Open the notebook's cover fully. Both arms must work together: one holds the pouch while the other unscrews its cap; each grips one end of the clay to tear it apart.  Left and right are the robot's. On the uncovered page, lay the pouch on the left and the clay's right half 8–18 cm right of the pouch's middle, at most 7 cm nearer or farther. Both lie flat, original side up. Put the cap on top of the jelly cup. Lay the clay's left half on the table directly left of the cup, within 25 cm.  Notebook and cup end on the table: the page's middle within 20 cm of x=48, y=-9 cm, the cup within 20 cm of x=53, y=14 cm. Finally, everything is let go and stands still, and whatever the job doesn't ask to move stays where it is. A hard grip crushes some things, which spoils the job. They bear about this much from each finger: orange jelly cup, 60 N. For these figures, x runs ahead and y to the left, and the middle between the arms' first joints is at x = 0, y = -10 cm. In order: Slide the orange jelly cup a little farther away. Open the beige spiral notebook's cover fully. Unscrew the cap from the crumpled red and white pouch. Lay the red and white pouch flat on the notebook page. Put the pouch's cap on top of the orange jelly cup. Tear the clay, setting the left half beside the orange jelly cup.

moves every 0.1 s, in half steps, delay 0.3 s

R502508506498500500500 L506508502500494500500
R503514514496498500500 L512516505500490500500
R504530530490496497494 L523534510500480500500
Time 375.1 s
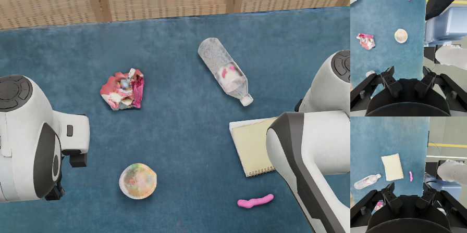C566 R565745338500600497508497400085e574655225 L443744328502600495507495400085e450656213

R507540543488496497494 L533546513502470502500
R508548551486496497491 L537554515502468502493
R510546551486496497495 L537554515502468502493
R510544547486496497492 L535552515500466500493
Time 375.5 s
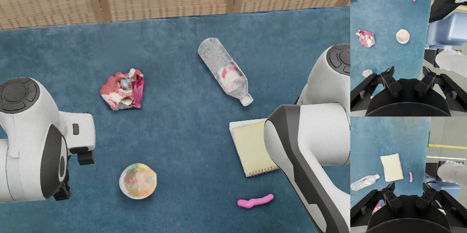C566 R566751344501600490511490401078e574652236 L447751329502600496524496403083e451655217

R506542547488496497495 L535552515502466502500
R508544547488496497492 L537552515502466502495
R508544547486496497500 L537552515502466502500
R510546549486496497493 L537552515500468500494
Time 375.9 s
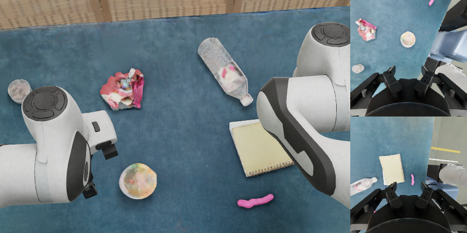C566 R567760352503598482513481403069e572649255 L454761332502600497544496410075e453653223

R508546549484494497495 L537552517502468500500
R508544547486494497492 L537552515502466502500
R508542547486496497495 L535554515502466502500
R508542547486496497492 L537552515500468502495
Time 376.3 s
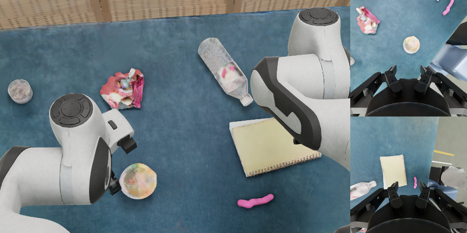C566 R569771363506595471516470406059e571651276 L462773335502600498568498426069e455650234

R509544545484496499495 L535552517502468500495
R508544547486496497491 L537550517502466500493
R510544547486496497500 L537552515502466502500
R508544547486494497492 L537552515500468502494
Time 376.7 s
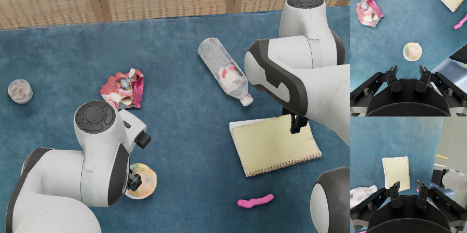C566 R570781372509592462518461410049e570658294 L470784338501600499584499446064e456649247

R506544547484496497495 L537552517500468502500
R506526529490498497500 L519530512500482500500
R504522524492498499500 L506510504
R504520520492496499500 L496494502
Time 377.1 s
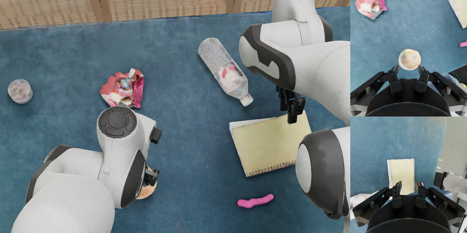C566 R571790381512588453520452415041e569667308 L477794340501600499594499466058e456650258

R506530527490496497500
R505524518494498498500
R503512514
R503504510496500500500
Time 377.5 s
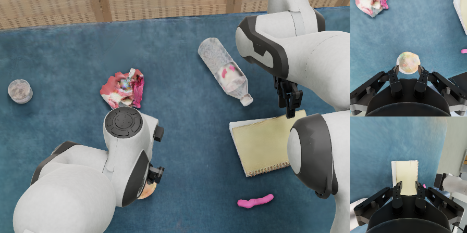C566 R572795385513585449521447418041e568672315 L477794340500600500594500467058e455650262

R503514512494498500500
R503518512
R503514512498498498500
R503506508496498498500
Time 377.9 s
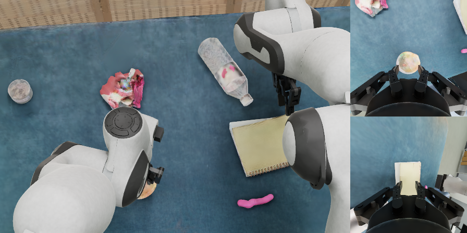C566 R572798387514584447522445419041e568678320 L477794340500600500594499467058e455650262

R501510510
R501512510
R502506504
hold
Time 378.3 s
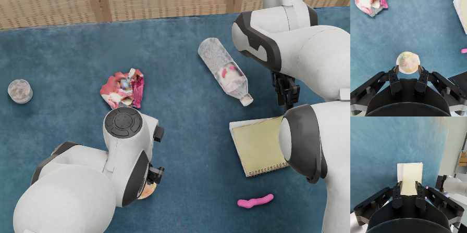C566 R572799389515583446522444420041e568681322 L477794340500600499594499467058e455650262

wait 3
R502506498 L500508500
R504510498498500500500 L500516500
R504524496 L500532502502498502500
R506532494498502500500 L498542502
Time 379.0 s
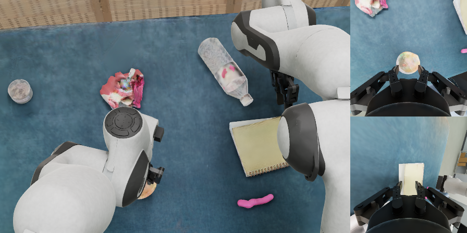C566 R573800389515582446522443421041e568683324 L477795340501600499594499467058e455650263

R507538492500504500500 L498536502
R507538492 L496522502
R505528490 L496512504
R503518488 L498514500
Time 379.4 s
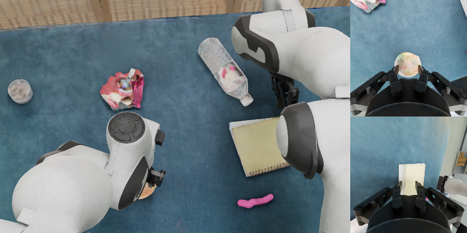C566 R574807388515582444521442421041e568685325 L477802340500600499595500468058e453652270

R503506486 L500512500
R505500484 L498504502
R503496488 L492502503
R500494494 L486502505
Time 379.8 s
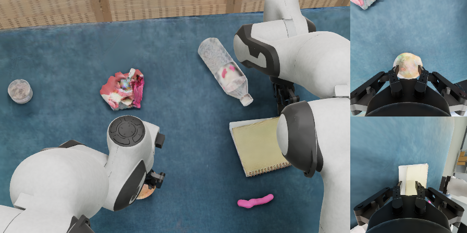C566 R575810385515582444521442421041e568685325 L477804340500600500595500468058e452653274

R500484498 L469502510
R500474496 L455504512
R501466492 L447504516
R503468490 L449504514
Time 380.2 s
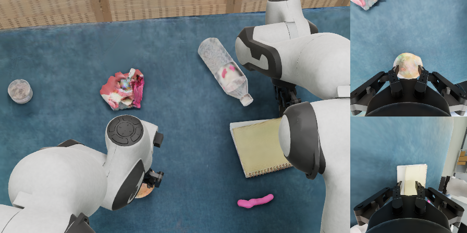C566 R575808384514582444520443421041e569682323 L474804342500600500595500468058e451653274

R503472488 L451504512
R503472486 L449502512
R500486502 L449504514
R497502516 L451504514
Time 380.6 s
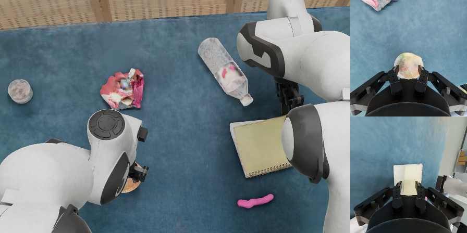C566 R576802383514582445520443421041e569679321 L465804345500600501595500468058e448653275

R497524516 L469504508
R498534506 L488502499
R501526488 L500498494
R504518476 L500494494
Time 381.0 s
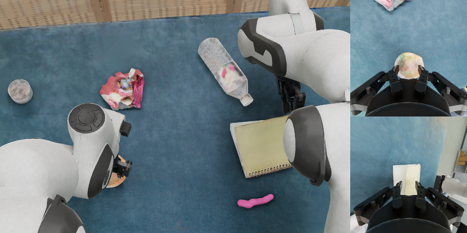C566 R576802384515582444521442421041e569679320 L456804348500600501595500468058e446653276

R506490470 L500482494
R508470473 L500470496
R506458480500502500484 L500476498
R503466484500502500484 L498492496
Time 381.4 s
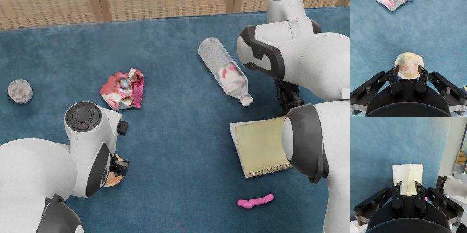C566 R576803379514582444521442421041e569678320 L456802348500600500595500468058e447653274

R503478490500502500487 L500504496
R503482490
R500486494
R500488494500500500476
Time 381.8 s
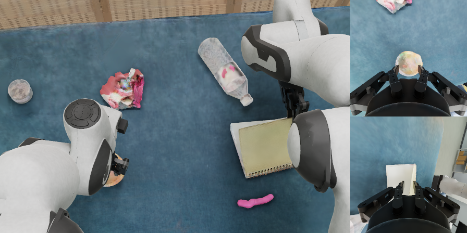C566 R577797377514582444520443421025e569673316 L456801347500600500595500468058e448652272

R500490494500500500476
R501488492500500500479
R502490494500500500480
R502490494500500500481
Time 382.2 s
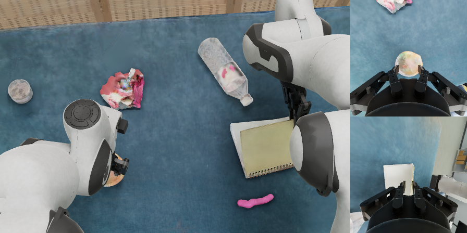C566 R577794375514582444519442421020e570671314 L456800348500600500595500468058e448652272

R502496498500500500482
hold
hold
hold
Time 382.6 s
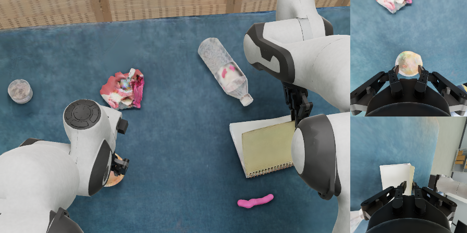C566 R578792374514582444519442421019e570670312 L456800347500600500595500468058e448652272

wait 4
R488500499 L499494508
R478500498 L501486514498500498500
R454498496502502500490 L505478537496500494495
R438498495502506500490 L510474551495502492495
R430498493500506502490 L511482563493502491493
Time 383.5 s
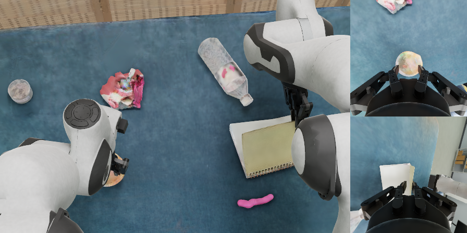C566 R576792374514581444520442421019e569670312 L456799349500600500595500468058e448652272

R432498493500506502490 L511490563491500489500
R434498495 L509498567493500489493
R432498497500506500490 L507502567495500490500
R430498494500506500490 L511504565495500492494
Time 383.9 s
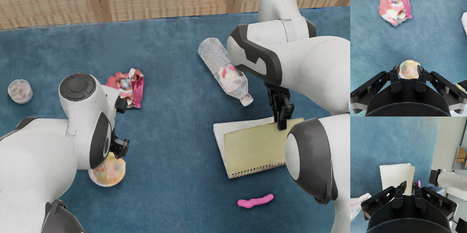C566 R563792373512582444517442420019e566670312 L458795360506600495594493468049e446654277

R432498495 L511504565493502491500
R432498497500506500490 L509502567493502491495
R430498496500508500490 L509502569493500491500
R432500497500506502490 L509504567492500493495
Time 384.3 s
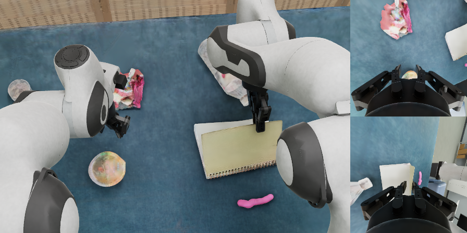C566 R550792372511582444515443420018e563670312 L460795373512599492594486468042e441659287

R434498495500504500490 L511504565492502493500
R432498495500506500490 L509502567495502492493
R428498494500506500490 L509504567495500492500
R430498494500506502490 L509504567493500491494
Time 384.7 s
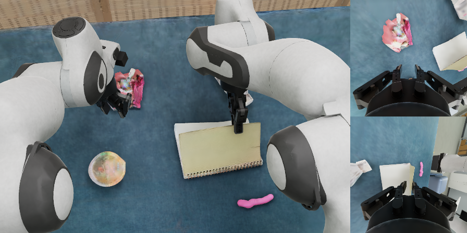C566 R536791371509582443512443419018e559671312 L462795387518597487592479468036e438666298

R434498497 L511504567492502493500
R432498497500506500490 L511504569493502491493
R430498494500506500490 L509506567493500491500
R459494491506504500533 L507514565493500491495
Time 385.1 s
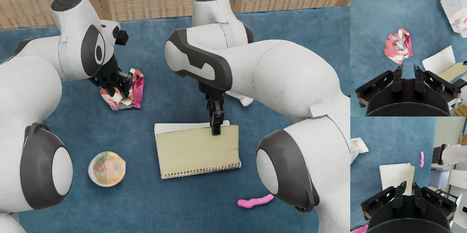C566 R522791369506582443510443418018e555672312 L464795400524596483591472469028e436676307

R489490489510502501533 L509518565494502494500
R507486485518502503532 L511524563494502494500
R506486478524500504524 L509528563493500491500
R500486470530500502516 L505534561493500491500
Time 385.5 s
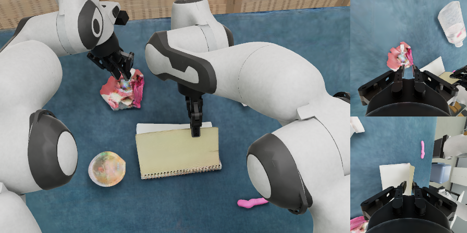C566 R513790368505584446508446416028e553671310 L466797413530593479589465470022e436690317

R501486464532500503507 L505538559493502491500
R502484450520502502500 L507524535
R507486438506502500500 L505508512
R505486436 L500496500
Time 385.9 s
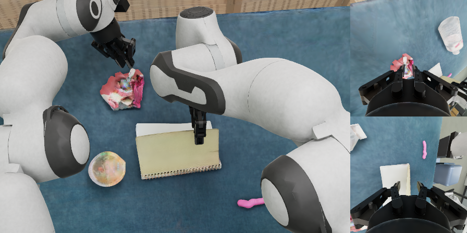C566 R514787363503593463509463407052e556662298 L467803425536590474586458472022e437706325

R503484438 L496498498
R503488432 L498508498
R502492430 L500510498
R501504432
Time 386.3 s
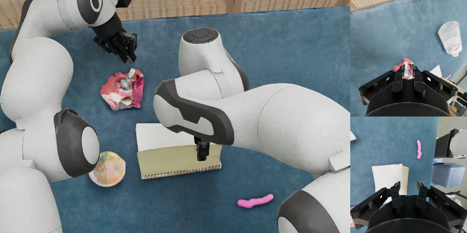C566 R516783349503594465509465407051e559654284 L468803426536589473586457472022e439715328

R503512434
R503522438
R503526440
R502534444
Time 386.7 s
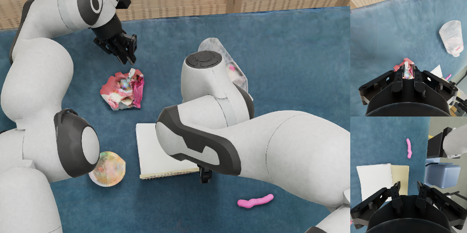C566 R517784335503594465509465407051e561651275 L468804427536590474586457472022e439715328

R502540446
R500548452
R499554458
R498556470
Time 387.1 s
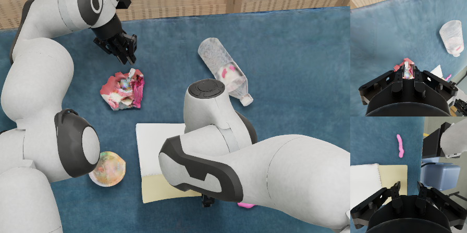C566 R518791323503594465509465407051e561651272 L468804427536590473586458472022e439715328

R500558476
R497544486
R497534492
R496524498
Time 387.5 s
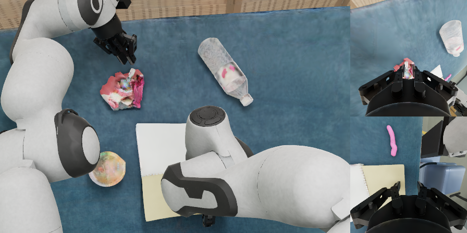C566 R519802317503594465508465407051e559652276 L468804426536590473586458472022e439715328

R498526496
R496508500
R496488504
R495472508
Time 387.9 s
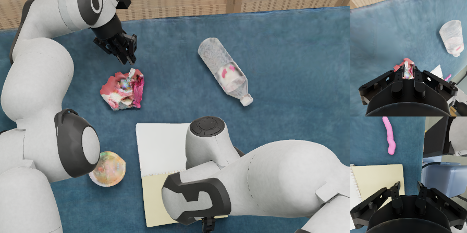C566 R519808316503594465508465407051e557653279 L468804426536590473586458472022e439715328

R500472506
R500480506
R500486504
R500486504
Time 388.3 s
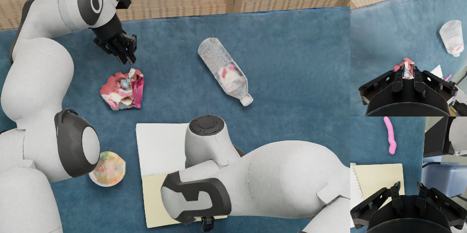C566 R518804317503594466509466406051e558652278 L468804426536590473586458472022e439715328

R500486504
R500484506
R502488504
R502494502
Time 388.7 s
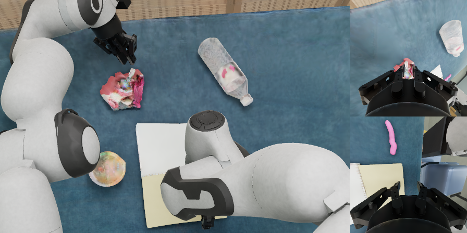C566 R518801318503594466509466406051e559652276 L468804426536590473586457472022e439715328

hold
hold
hold
R501496508504498502500 L502504500
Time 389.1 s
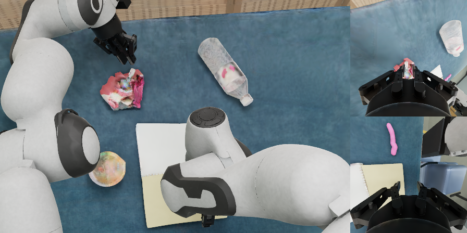C566 R518799318503594466508466406051e560651274 L468804426536590473586457472022e439715328

R503494514508494507500 L502508500
R508486531517488513500 L504518498
R511482541523484516500 L506526498
R510480547525482518500 L508532497
R509480545523482520500 L508532499
R509480545523482520500 L506524498
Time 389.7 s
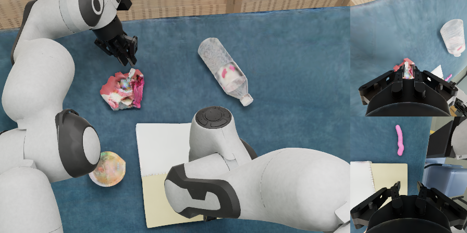C566 R519796326497598478521480404051e562650270 L469808426535590473586457472022e440716328

R510478545523482520500 L506518500
R507478541525482520500 L504512498
R505478541525482520500 L506512498
R505478535525480520500 L504510500
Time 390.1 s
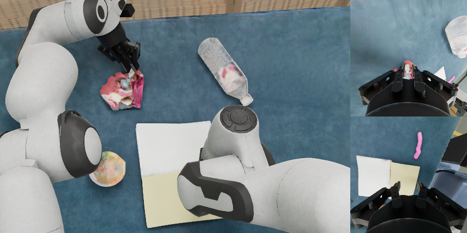C566 R521792334487599492534497406051e565649265 L470812425535590473586457472022e440717328

R505476535523480520500 L502504502
R505476535522482522500 L500500504502500500478
R505476535525482520500 L498502502502500500478
R503474534525482520500 L498502502500500500482
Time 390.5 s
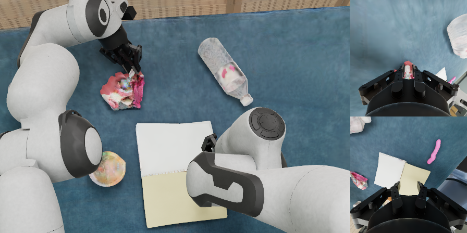C566 R522787344472596508548521415051e569649262 L470813425535590473586458472020e440717328

R503474534525482520500 L496504502500500500487
R503472536524482522500 L496504502500500500487
R503474536524482522500 L498504502500500500487
R503474536524480522500
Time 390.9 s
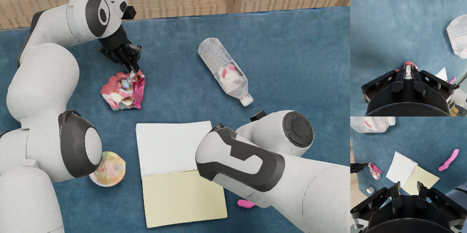C566 R523782350459589518554540426051e572649262 L470813425535590473586458471013e440717328

R503474536525480520500
R501478532525482520505 L498492500
R499484532525482520505 L498482500500496500490
R493492532523482520500 L503462492496490500490
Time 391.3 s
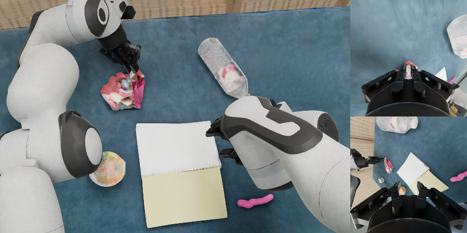C566 R524777357443578526556560443051e574649263 L470813425536590473586457472013e440717328

R491494535523484518500 L507446485492484497490
R471508536521486516500 L510450477488476497490
R457524533517488513500 L510464473486468495490
R470522522508494507500 L510476469486466495490
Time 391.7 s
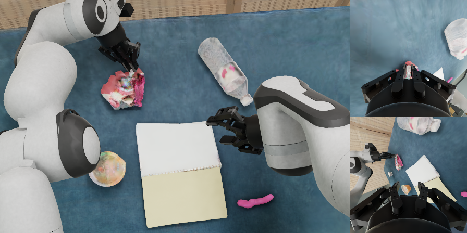C566 R523774364430565529553575462056e573649268 L470807424538589473587456479013e439712327

R491508511 L513476465486468495490
R502490502 L517474461486468495490
R502494496 L519478457487468493490
L517490459487468493490
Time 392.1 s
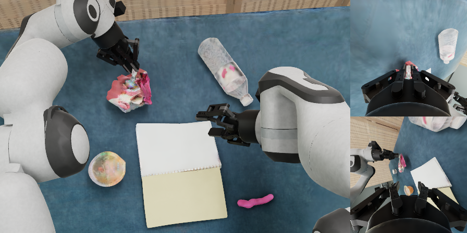C566 R518777368424558530551581470056e568651276 L473801417548584474588453508013e435700323

L515494463486468495490
L517494467486466495490
L517494463486466495490
L515496459486468495490
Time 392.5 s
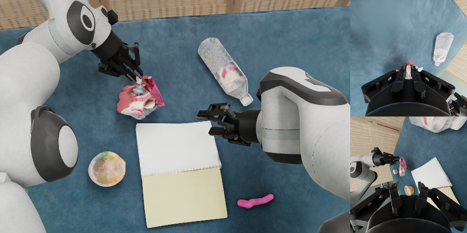C566 R518777368425558530551581470056e569651275 L476799409557580478581452534013e433691318

L515498459486468495490
L519498459486468495490
L519500459486468495490
L517500457486468495490
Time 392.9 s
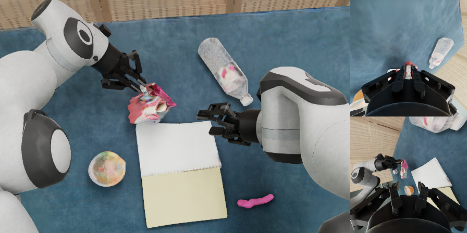C566 R518777368425558530551581470056e569651275 L478799402564575485568455558013e432684313

L515500459486466495490
L515500459486466495490
L517498459486468495490
L512496475492482497490
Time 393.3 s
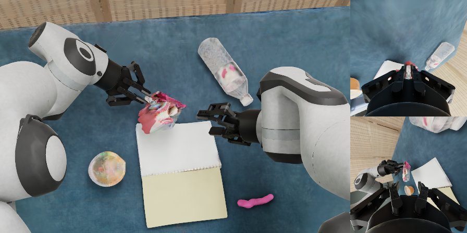C566 R518777368425558530551581470056e569651275 L481800393569572493549460577013e433677308

L512496479494484498490
L511496483492480497490
L512502473492480497490
L507498483496490498490
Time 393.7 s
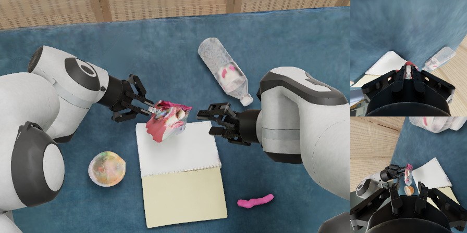C566 R518777368425558530551581470056e569651275 L483800389571570498537465586013e433673305

L507494491498492498490
L505496490496490498490
L507498483494488498490
L509496485494488498490
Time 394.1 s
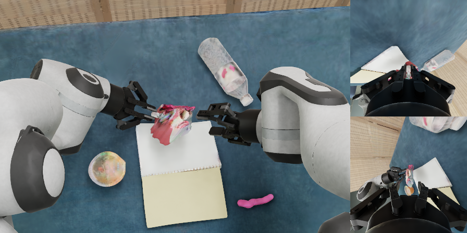C566 R518777368425558530551581470056e569651275 L485801385572569503526468591013e434671303

L507496489496490498490
L507496489496490500490
L505496492
L502494496
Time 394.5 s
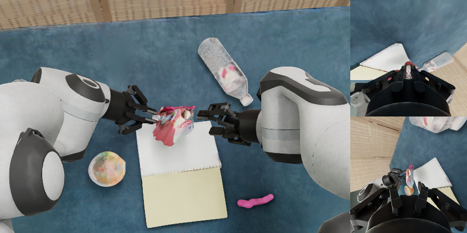C566 R518777368425558530551581470056e569651275 L486801382573569507518472594013e434670302

L502496500
L502498500
L504496498
L504496500
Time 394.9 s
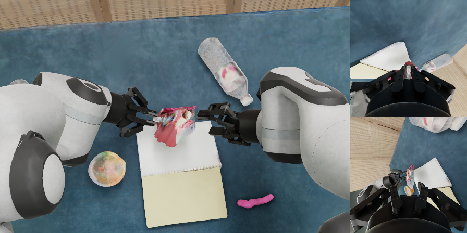C566 R518777368425558530551581470056e569651275 L486801381572569507517473595013e434669301

L502496500
hold
hold
hold
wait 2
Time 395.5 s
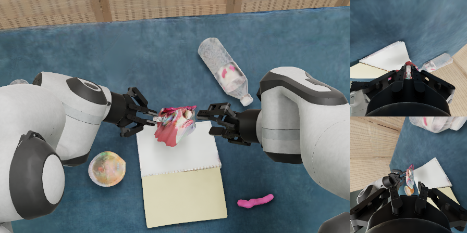C566 R518777368425558530551581470056e568651277 L486801381572569507516472595013e434669301

hold
R496506504
R491512507500498502500
R481524515500498506500
R474534520497498508500
R475532518
R475524516
R475514512
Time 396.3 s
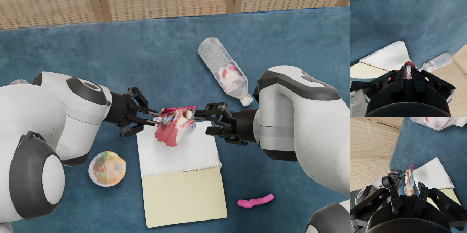C566 R515781370423557528549582470056e565652280 L486801381572569507517472595013e434669301

R475516510
R477518510
R473516510
R483510507500500502460
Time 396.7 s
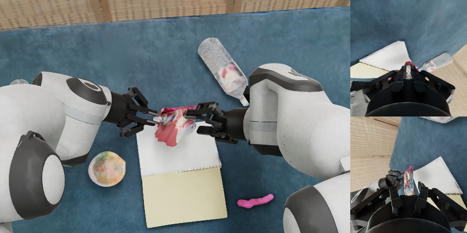C566 R510786372422556528549582470056e559655287 L486801381572569507517472595013e434669301

R494504504500500502460
R502500502500502502460
R502498502500502502460
R500498500500500502465
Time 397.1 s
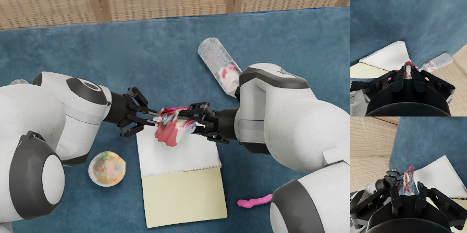C566 R507788373422556527549582470044e557657289 L486801381572569507517472595013e434669301

R500498500502500500473
R500500500500500500473 L502500500488510503490
R500500500500500500473 L502500500475518508490
L504500506467524511490
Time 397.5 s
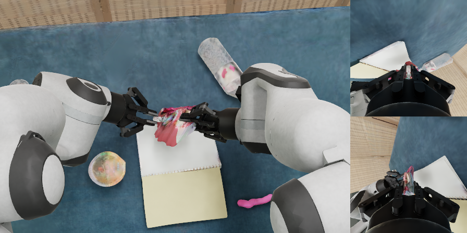C566 R507787373422556528548582470027e557657289 L486801381572569507517472595013e435670301

L504500506467522511490
L502502502467522511490
L502502502469522512490
L504502504469522512490
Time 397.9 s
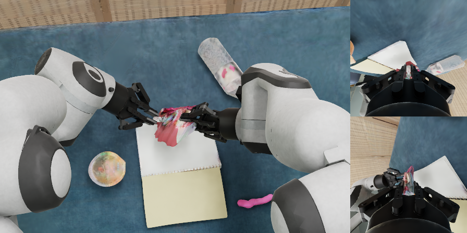C566 R507787373422556528548582470027e557657289 L486801381565573480533496594013e437674306

L504500504467522511490
L504500504479512506514
L502500504494504502506
L500500500502500498506
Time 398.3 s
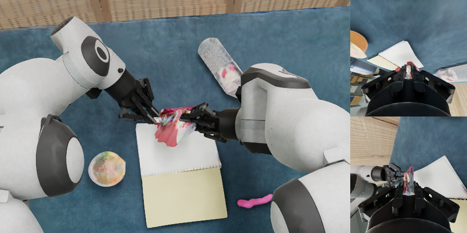C566 R507787373422556528548582470027e557657289 L486801382554571456546519587013e439681313

R496498496
L502502500510492495500
L502502500523484492500
L498502494529480490500
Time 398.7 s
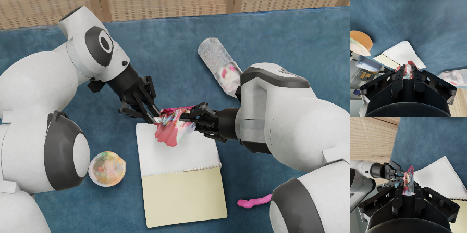C566 R507788374422556528548582470027e557657290 L486800382554571454547520586019e440682314

L499502492529482490500
L502504496527482488500
L500504496527482490500
L500502494527482490500
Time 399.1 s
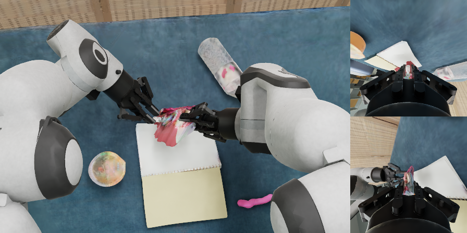C566 R507787373422556528548582470027e557657289 L486800382563573474537502593019e438676308

L502500494527482490500
L502500496527482490500
L498502496527482490500
L500500498517490493481
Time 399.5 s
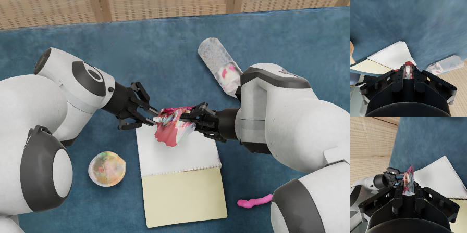C566 R507787373422556528548582470027e557657289 L486801381571571499522479595019e436670302

L500502498506496498481
L502498504500500500485
L502500502500500500487
L502500502488510505487
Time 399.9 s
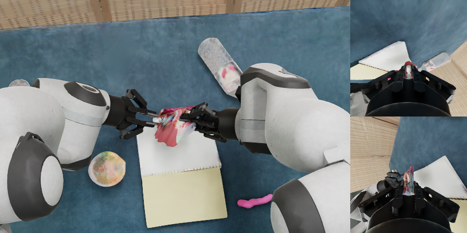C566 R507787373422556528548582470027e557657289 L486801381573567511515469594013e434669300

L502500502475518510487
L504498506467524511490
L504498506467522511490
L502500504467522511490
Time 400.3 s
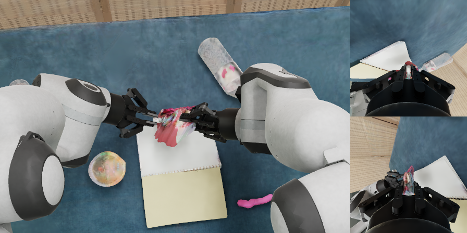C566 R507787373422556528548582470027e557657289 L486801381570571497523481595013e435671302

L502500504469522512490
L502500504469522512490
L504500504469522512490
L504500504469522512490
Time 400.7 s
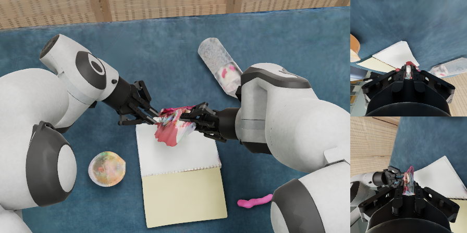C566 R507787373422556528548582470027e557657289 L486801381563573474537502593013e438676308

L504500504469522512490
L502500504481512507490
L500500506494504502490
L492504503
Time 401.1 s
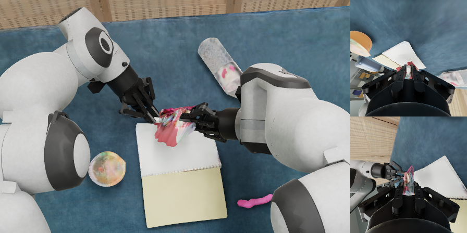C566 R507787373422556528548582470027e557657289 L486801382550570449549526583013e440685316

L490506503
L492508505
R504500498 L492508505
R504500500 L492506505
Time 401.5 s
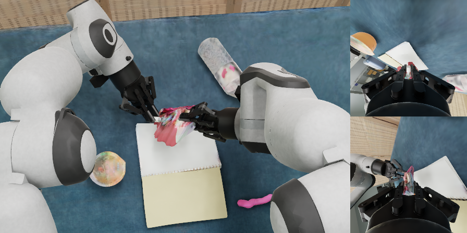C566 R506787373422556528548582470026e557657289 L485801382549568446550529581013e441690319

R504500500 L492506505
R504500500 L492506505
L492506505
L492506505
L494506506
L494506504
L494506504
L494504504
L494504504
L494504504
L494504504
L494504504
L494504504
L496504504
L496504504
L496504502
L496502502
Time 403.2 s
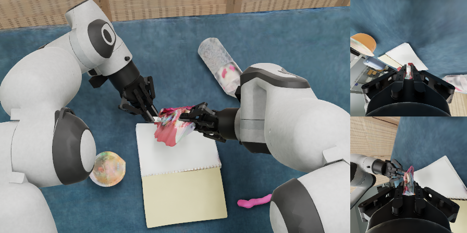C566 R507787373422556528548582470026e557657290 L485802383549568446550528582013e441691319

L496502502
L496502502
L496502502
L496502502
L496502502
L496502502
L494504502
L492506503
L486510505
L477514508
L475504506504500502490
L476492500506500504490
R494506496502502502490 L479464484511500509490
R481508492506502506490 L482450473517500513490
R475526484513506511490 L473454462521498516490
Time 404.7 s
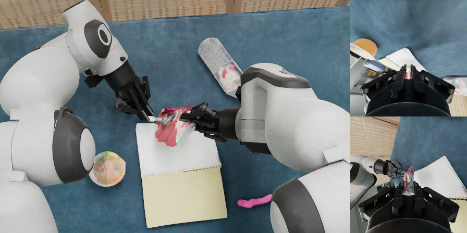C566 R508788373422556528548582469026e557657290 L480803384548570448550527583013e441688317

R472540480517508515490 L468464451519498514490
R466548475519508518490 L468484445519500514490
R466546477521508516490 L470490443521500516490
R475534488517508513490 L473496440521498516490
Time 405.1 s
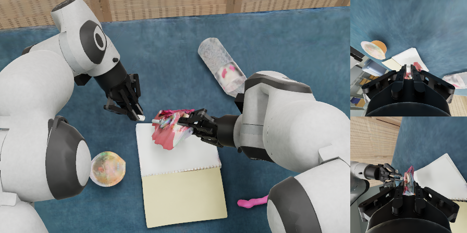C566 R504792370419548535541587475026e555659292 L473794379541582459546521586013e442674306

R483530491511506509490 L471502438519498514490
R490522499506502504490 L471506438517500513490
R494520504 L471506441517500513490
R498514504498500498519 L473504440519498514490
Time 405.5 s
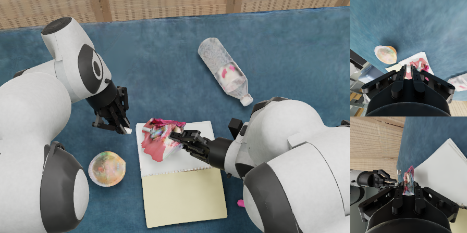C566 R499800366417536543532593483026e549665300 L465793367530592473544511589013e444661290

R500508502496500494519 L471504438519498514490
R502508498493500487525 L469506437519500514490
R502508496491500483517 L471504441517500513490
R500510498489500481515 L487502463509500509490
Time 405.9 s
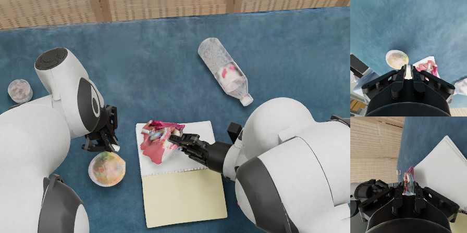C566 R500803366418539543535592482037e548666301 L458794355521597487542503591013e446654277

R502514496489500481507 L499500484
R502514498489500481505 L508500503
R502514498487500481500 L504502500
R500514498489500481500 L502502494
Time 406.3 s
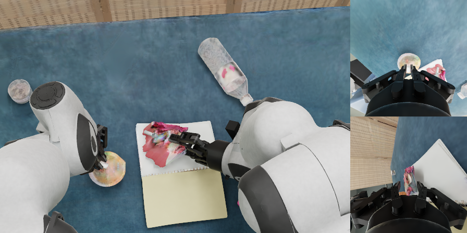C566 R501805365424551540545586477057e548664298 L455794349516599493543499591013e448651269

R498514498491500483500 L502500494
R507508492495500492500 L502500496
R517500491
R523494490
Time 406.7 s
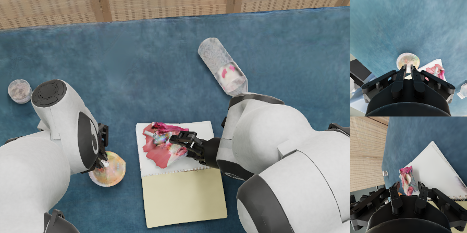C566 R502807364431563536556578471056e547662296 L455794350516598493542500591013e448651270

R523494486
R509478491
R498464496
R496460502
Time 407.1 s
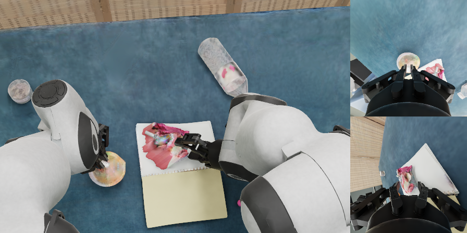C566 R507806362432564536557577471056e550660293 L455794349516598492542500591013e448651270

R496480498
R496492496
R496490498
R496482500
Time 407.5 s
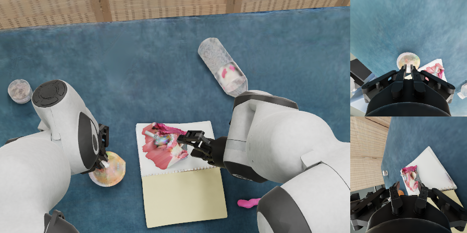C566 R507800362432564536556577471056e553657289 L455794349516598492542500591013e448651270

R496482498
R496488498
R496490498
R496488500
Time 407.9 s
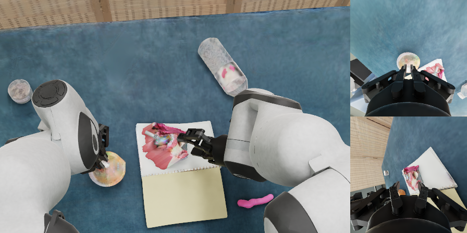C566 R507797362432564536556577471056e555656287 L455794349516598492542500591013e448651270

R496492498
R496498498
R496502498
R496502500
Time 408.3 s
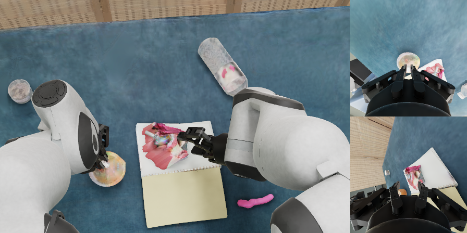C566 R507794362432564536556577471056e556655285 L455794349516598492542500591013e448651270

R494502500
R496502500
hold
hold
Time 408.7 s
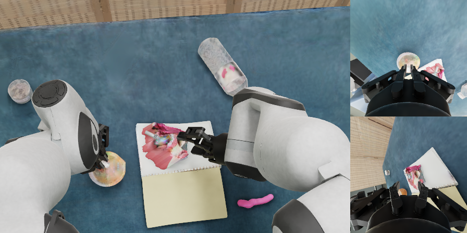C566 R507794362432564536557577471056e556655285 L455794349516598492542500591013e448651270

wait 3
R506500496494500498500 L500506500
R513500493488500495500 L500510500
R523496486477498492500 L500522500
R532492480469500492500 L500530502
R538492477465498491495 L502528502
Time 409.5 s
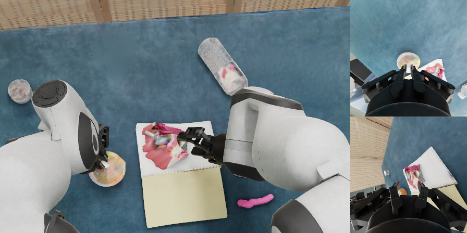C566 R509795361434568531558573465056e557654284 L455795349516598492542500591013e447652271

R538494475465498491495 L502520502
R540496475465498491495 L502514502
R538494475465498491500 L502514502
R538494473463498491500 L502512502
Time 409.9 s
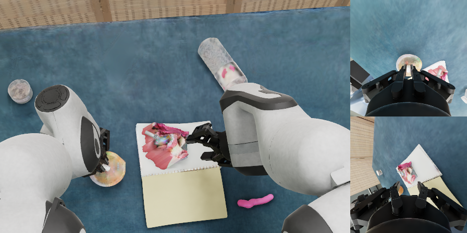C566 R515794357438577516562561451051e560653282 L455800349516598492542501591013e447653274

R540494475463498489500 L502506504
R540494477465498489495 L502500504500500498523
R538494477465498489495 L502500502500500498523
R540498475465500491495 L500500500500500498523
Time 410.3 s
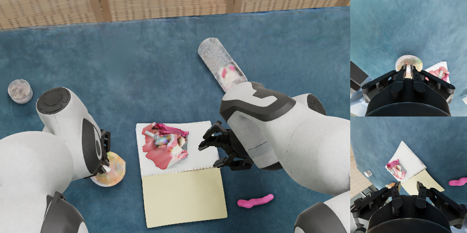C566 R523794352444582495566541437049e563653281 L455801349516598492542501591013e447654276

R544500475469502490500 L500500502500500500513
R552500472481512490500 L500498502500500500505
R557498466491518489500
R561500461495522490500 L500492500
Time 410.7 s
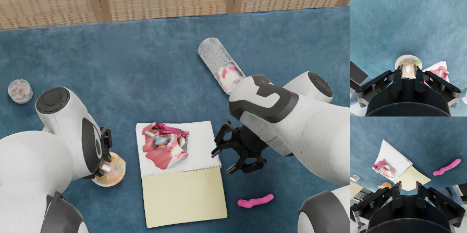C566 R531793348449582475568520429042e566652281 L455801349516598492542500591036e447654276

R561504461495522488500 L498486498
R559514467495520488500 L498468498
R555518464495520488500 L498458498
R553528466495520488500 L510468495500498500500
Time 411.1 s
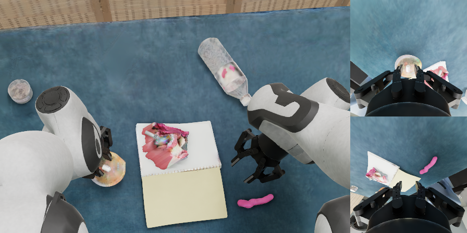C566 R543794341452585478556511418042e571651278 L455800349516598492542500591036e447653274

R551532470497520490500 L519488491500496498500
R546540472497518490500 L543502487498494496500
R544544473497518490500 L557498486498492494500
R525528484496510494500 L567494485499490492500
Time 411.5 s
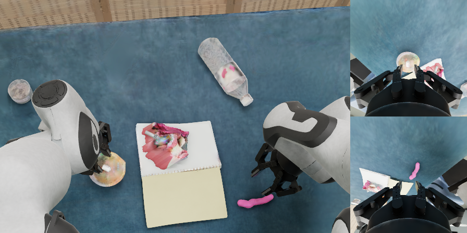C566 R554799335457588482544503410042e573651275 L457794349517598492541500591036e448651269

R506508494 L566494483501490492500
R496494504 L562496483501490492500
R498498498 L566498483499488492500
R498500494 L566498483499490492500
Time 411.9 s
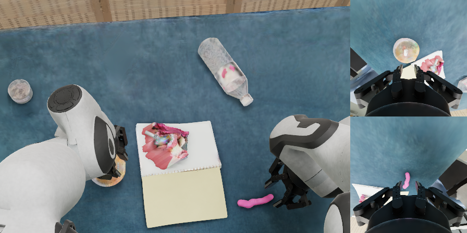C566 R560805332460590484536500407042e573651278 L469794346523597492535499594036e450651268

L563500485501490492500
L564500483501490492500
L564500483499490492500
L563498485499490492500
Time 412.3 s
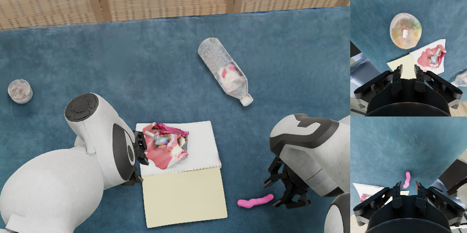C566 R560805332459590484536500407042e573651278 L485793342529595494527498596036e453651266

L563498485501490492500
L565500485501490492500
L566502483498490494500
L565502485498490494505
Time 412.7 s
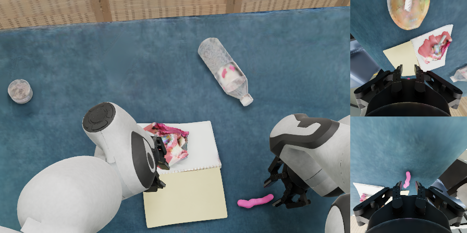C566 R560805332459590484536500407042e573651278 L496793339535594495521498598036e455651266

L565500487499490492505
L565504487499488492500
L563508487499488492500
L563514487501490492500
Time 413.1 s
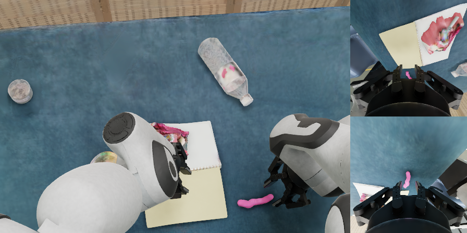C566 R560805332459590484536500407042e573651278 L511793335540591497513498599041e459652267

L563516485501490492500
L561522487501490492500
L561526489499490492500
L535518495500494496500
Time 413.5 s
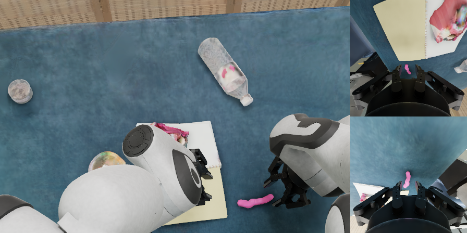C566 R560805332459590484536500407042e573651278 L524796332545589499505498600041e462654271

L528516496500496496500
L528512496500494494500
L539520491500494494500
L522514498
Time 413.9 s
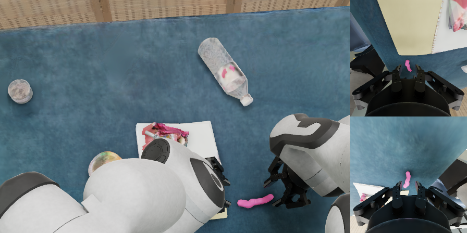C566 R560805332459590484536500407042e573651278 L532800330549587501500499600041e466657278

L516508499500498498500
L514504499500496498500
L518510495
L516510495500498498500
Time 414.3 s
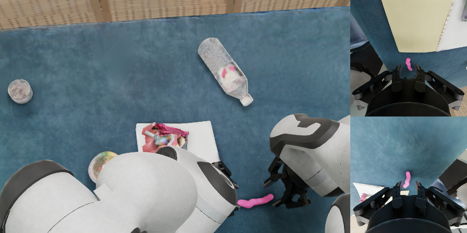C566 R560805332459590484536500407042e573651278 L537802329550586502497499600041e468659281

L514508497
L512506499500498498500
L514506499500496498500
L514506499
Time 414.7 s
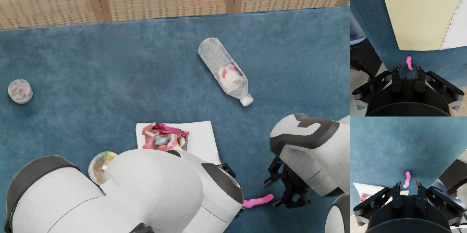C566 R560805332459590484536500407042e573651278 L540804328552585503495500600041e470660284

L506504498
hold
hold
hold
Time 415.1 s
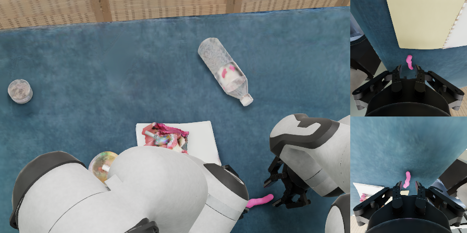C566 R560805332459590484536500407042e573651278 L542805328552585503494500600041e470661285

R498506500 L502506502
R496512500 L504512502
R490528499 L512526503
R486540501 L516536505
R488538501 L514534505
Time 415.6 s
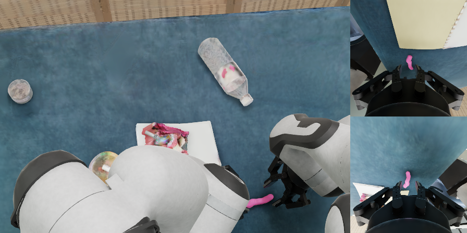C566 R560805331459590484536500407042e571652280 L542806328553585504494500600041e471662287

R492530501502502500500 L508528505500502500500
R498520502 L504520502
R500522500 L504520500
R502516502500500498460 L502512500500500500460
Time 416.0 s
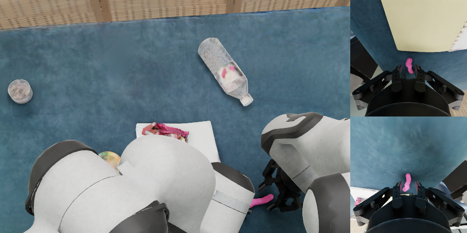C566 R557812331459590484536500407042e566654287 L545813329552585503495500600041e474667292

R500508504502500498460 L502504502500500500460
R502500502502500500462 L500498502500500500463
R500500500500500500470 L500500500500500500472
R502500498500500500479 L500500500500500500480
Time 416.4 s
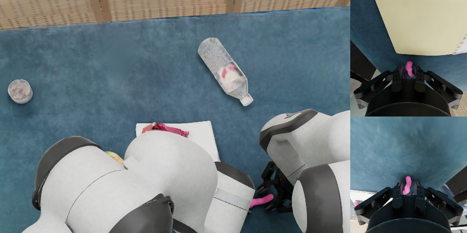C566 R557815331459590484536500407025e565656290 L545815329552585503495500600024e475669294

R502500500500500500485 L500500500500500500481
R502494500500500500485 L500494500500500500481
R502486500500500500485 L500486500
R502472500 L498472498
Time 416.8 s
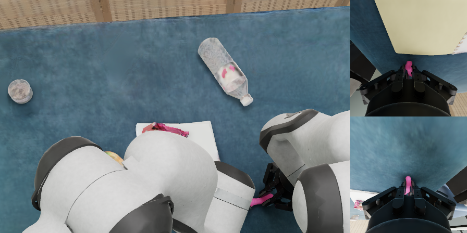C566 R557815331459590484536500407015e566655289 L545815329552585503495500600020e475668293

R504464498 L494464496
R510474501 L486474495
R516488503 L483488493
R518498501 L485498493
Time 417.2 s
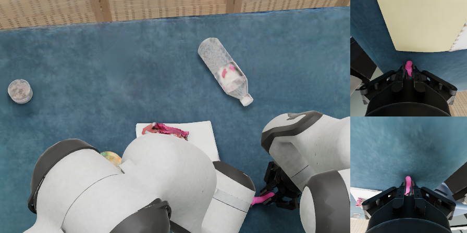C566 R558809331459590485536501407015e568654285 L545809329552585503495499600020e473666291

R514496501 L488494499
R514494503 L488492497
R514494503 L486492495
R512494503 L488494497
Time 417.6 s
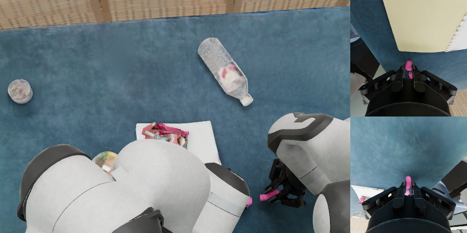C566 R561808332459590485536500407015e570652282 L541808328552585503495500600020e471663288

R506496500 L494496500
hold
hold
hold
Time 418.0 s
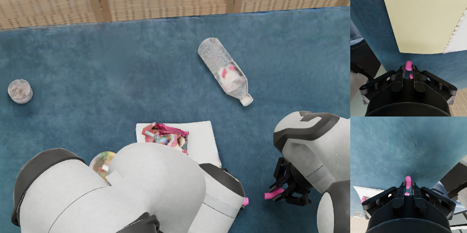C566 R563807333459590485536500407015e571652282 L539808328552585503495500600020e470662286

hold
R494492504500498500490 L494492502
R489484509500494500490 L486484503
R474468522500490500490 L469468506
R466460529500486500490 L458458505
R457462537500480500490 L450452504
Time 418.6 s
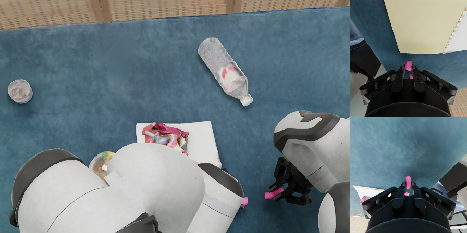C566 R562806333459590484538500407015e572652280 L538806328552585503495500600019e469660284

R455472539500476500490 L450452504
R453486542498470498490 L447460506498502500490
R452494544498468498490 L445466508
R450498546498468500490 L439476509498504500490
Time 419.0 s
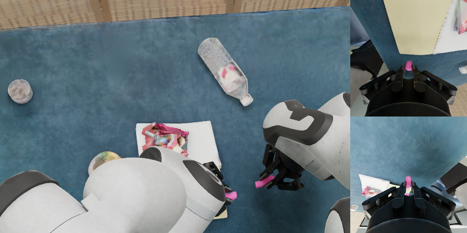C566 R552798341462590477553501415015e570652280 L528796330552585503495499600019e463654272

R452500546500468500490 L437480509
R452502546500468500490 L435490511
R450502546500468500490 L435496511500502500490
R450502546498468500490 L437500509
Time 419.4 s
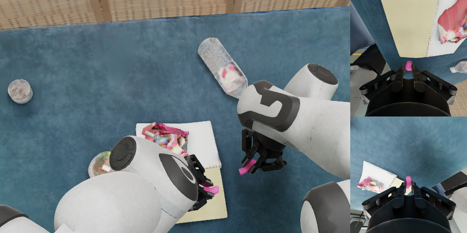C566 R543797349468590470570500428015e564654286 L517792332552585502497500600019e459651264

R452500546500468500490 L437498511500504498490
R450508546500466500490 L435496511
R452516544500464500490 L433496511500504498490
R457530541498470500490 L435498511
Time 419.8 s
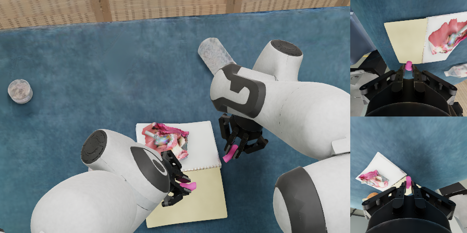C566 R532797360478590463587501450015e556660296 L501791334553585501498500600019e456650262

R459540539498476500490 L437498511
R470552530500480500490 L437498511500504500490
R474558524500484500490 L435498509
R485542513500492500490 L435496511
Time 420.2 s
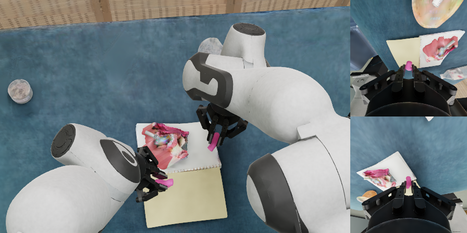C566 R524802367486590459595500468015e550667303 L489791336553585500500500600019e453650261

R494522506 L435498513500504500490
R500508502 L437498513
R498510500 L437500515
R496512500 L437500513500504498490
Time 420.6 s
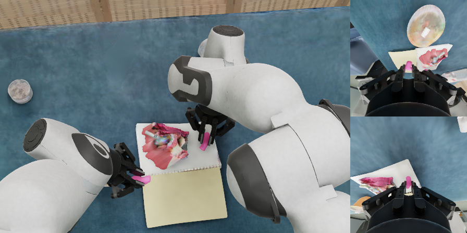C566 R521811370490590458597499475015e545673310 L474791338552585499502500600019e449650263

R496508500 L437500511
R496502502500500502521 L435498513
R496500502500500502521 L435498515500504500490
R496500500500500502521 L437502513
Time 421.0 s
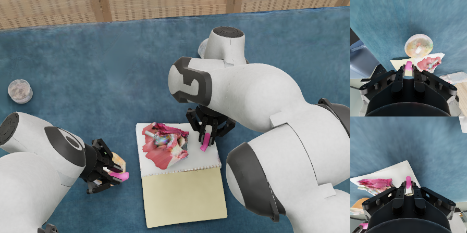C566 R521812370490590458597499475015e545674310 L460791341553585498504500600019e446650265

R496500500500500502513 L437504515
L437516511500504498490
R500498500 L441524511
R500490502 L449538512
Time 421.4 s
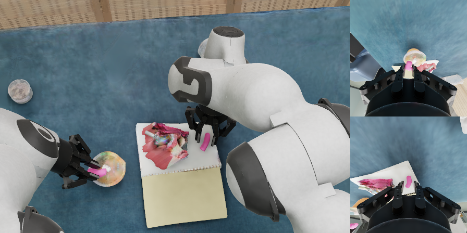C566 R521812370489590458597500475036e545674310 L448792343552585497505500600019e442652269

R500482502 L455546512
R502460506 L463554511502502502490
R505448508 L465558509
R505438508 L469558510
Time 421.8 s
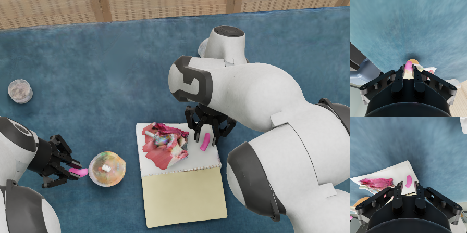C566 R520811370489590458597500475036e546673309 L437799344553585496507501600019e437655278

R506438506 L469558510500502498490
R504440504 L481540511
R504440504 L493522508
R506440504 L502508504
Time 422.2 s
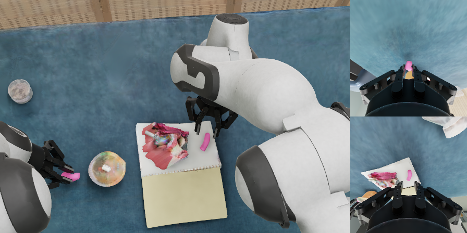C566 R521799372488590458597501475036e549669306 L431811345552585495508501600019e432660287

R506440504 L502510502
R504466502 L502510502
R502490500 L502504504
R502508498 L500502504502500500521
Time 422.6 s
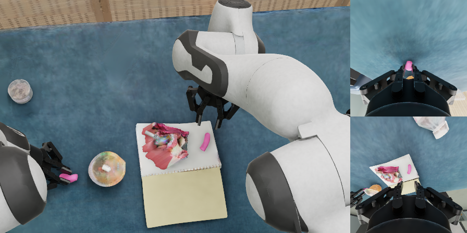C566 R521786373488590458597501475036e551665302 L430814346553585495509501600019e430663292

R502506500 L500502504502500500521
L500502504502498500521
L502500504500498500512
hold
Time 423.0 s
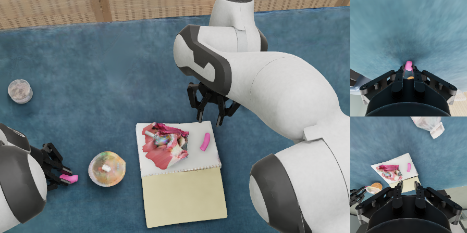C566 R521785373489590458597500474036e552664301 L430815346553585495509500600028e430664292

L500498502
L496490500
L494482500
L490460499
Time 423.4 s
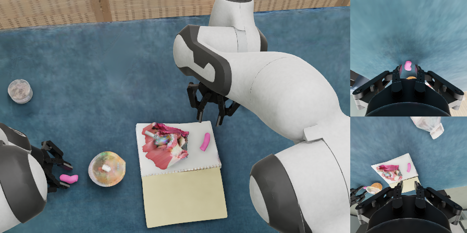C566 R521785373489590458597500475036e552664301 L430814346553585495508500600040e430663290

L490446499
L490436497
L492438495
L496466496
L496470498
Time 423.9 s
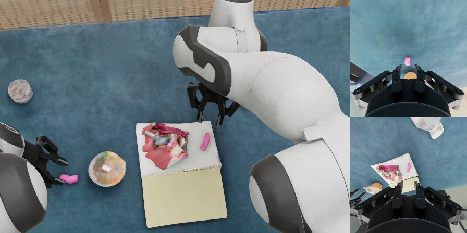C566 R521785373489590458597500475036e552664301 L428803347553585496508500600040e432659285

L496470498
L496460500
L498472498
L500484496
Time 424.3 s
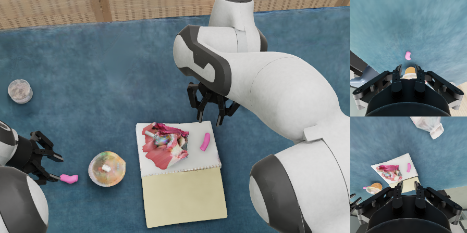C566 R521785373489590458597500475036e552664301 L427796347553585496508500600040e434656280

L498486496
L498478498
L498480498
L498484498
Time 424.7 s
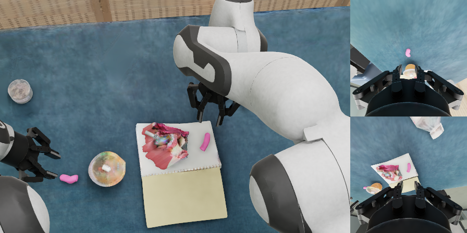C566 R521785373489590458597500475036e552664301 L426792347553585496508500600040e435655276

L498486498
L498482498
L498486498
L500494498
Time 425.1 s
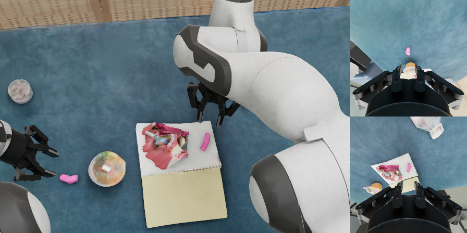C566 R521785373489590458597500475036e552664301 L426789347553585496508500600040e435654274

hold
hold
hold
hold
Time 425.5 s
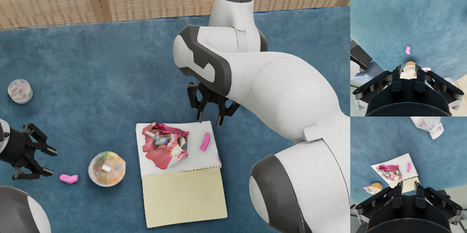C566 R521785373489590458597500475036e552664301 L426788347553585496508500600040e436653273

hold
hold
hold
hold
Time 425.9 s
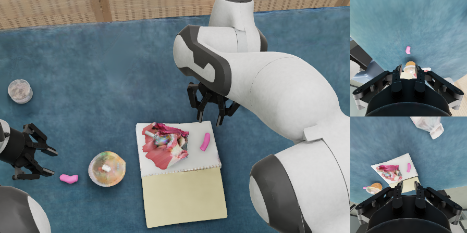C566 R521785373489590458597500475036e552664301 L426788347553585495508500600040e436653273

hold
hold
hold
hold
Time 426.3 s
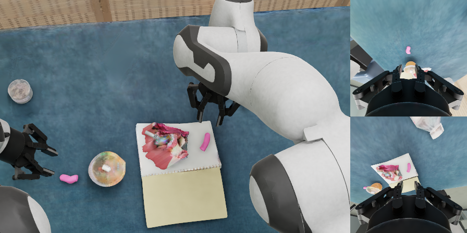C566 R521785373489590458597500475036e552664301 L426788347553585495508500600040e436653273

hold
hold
hold
hold
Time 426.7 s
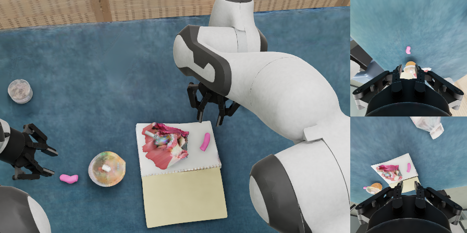C566 R521785373489590458597500475036e552664301 L426788347553585495508500600040e436653273

done
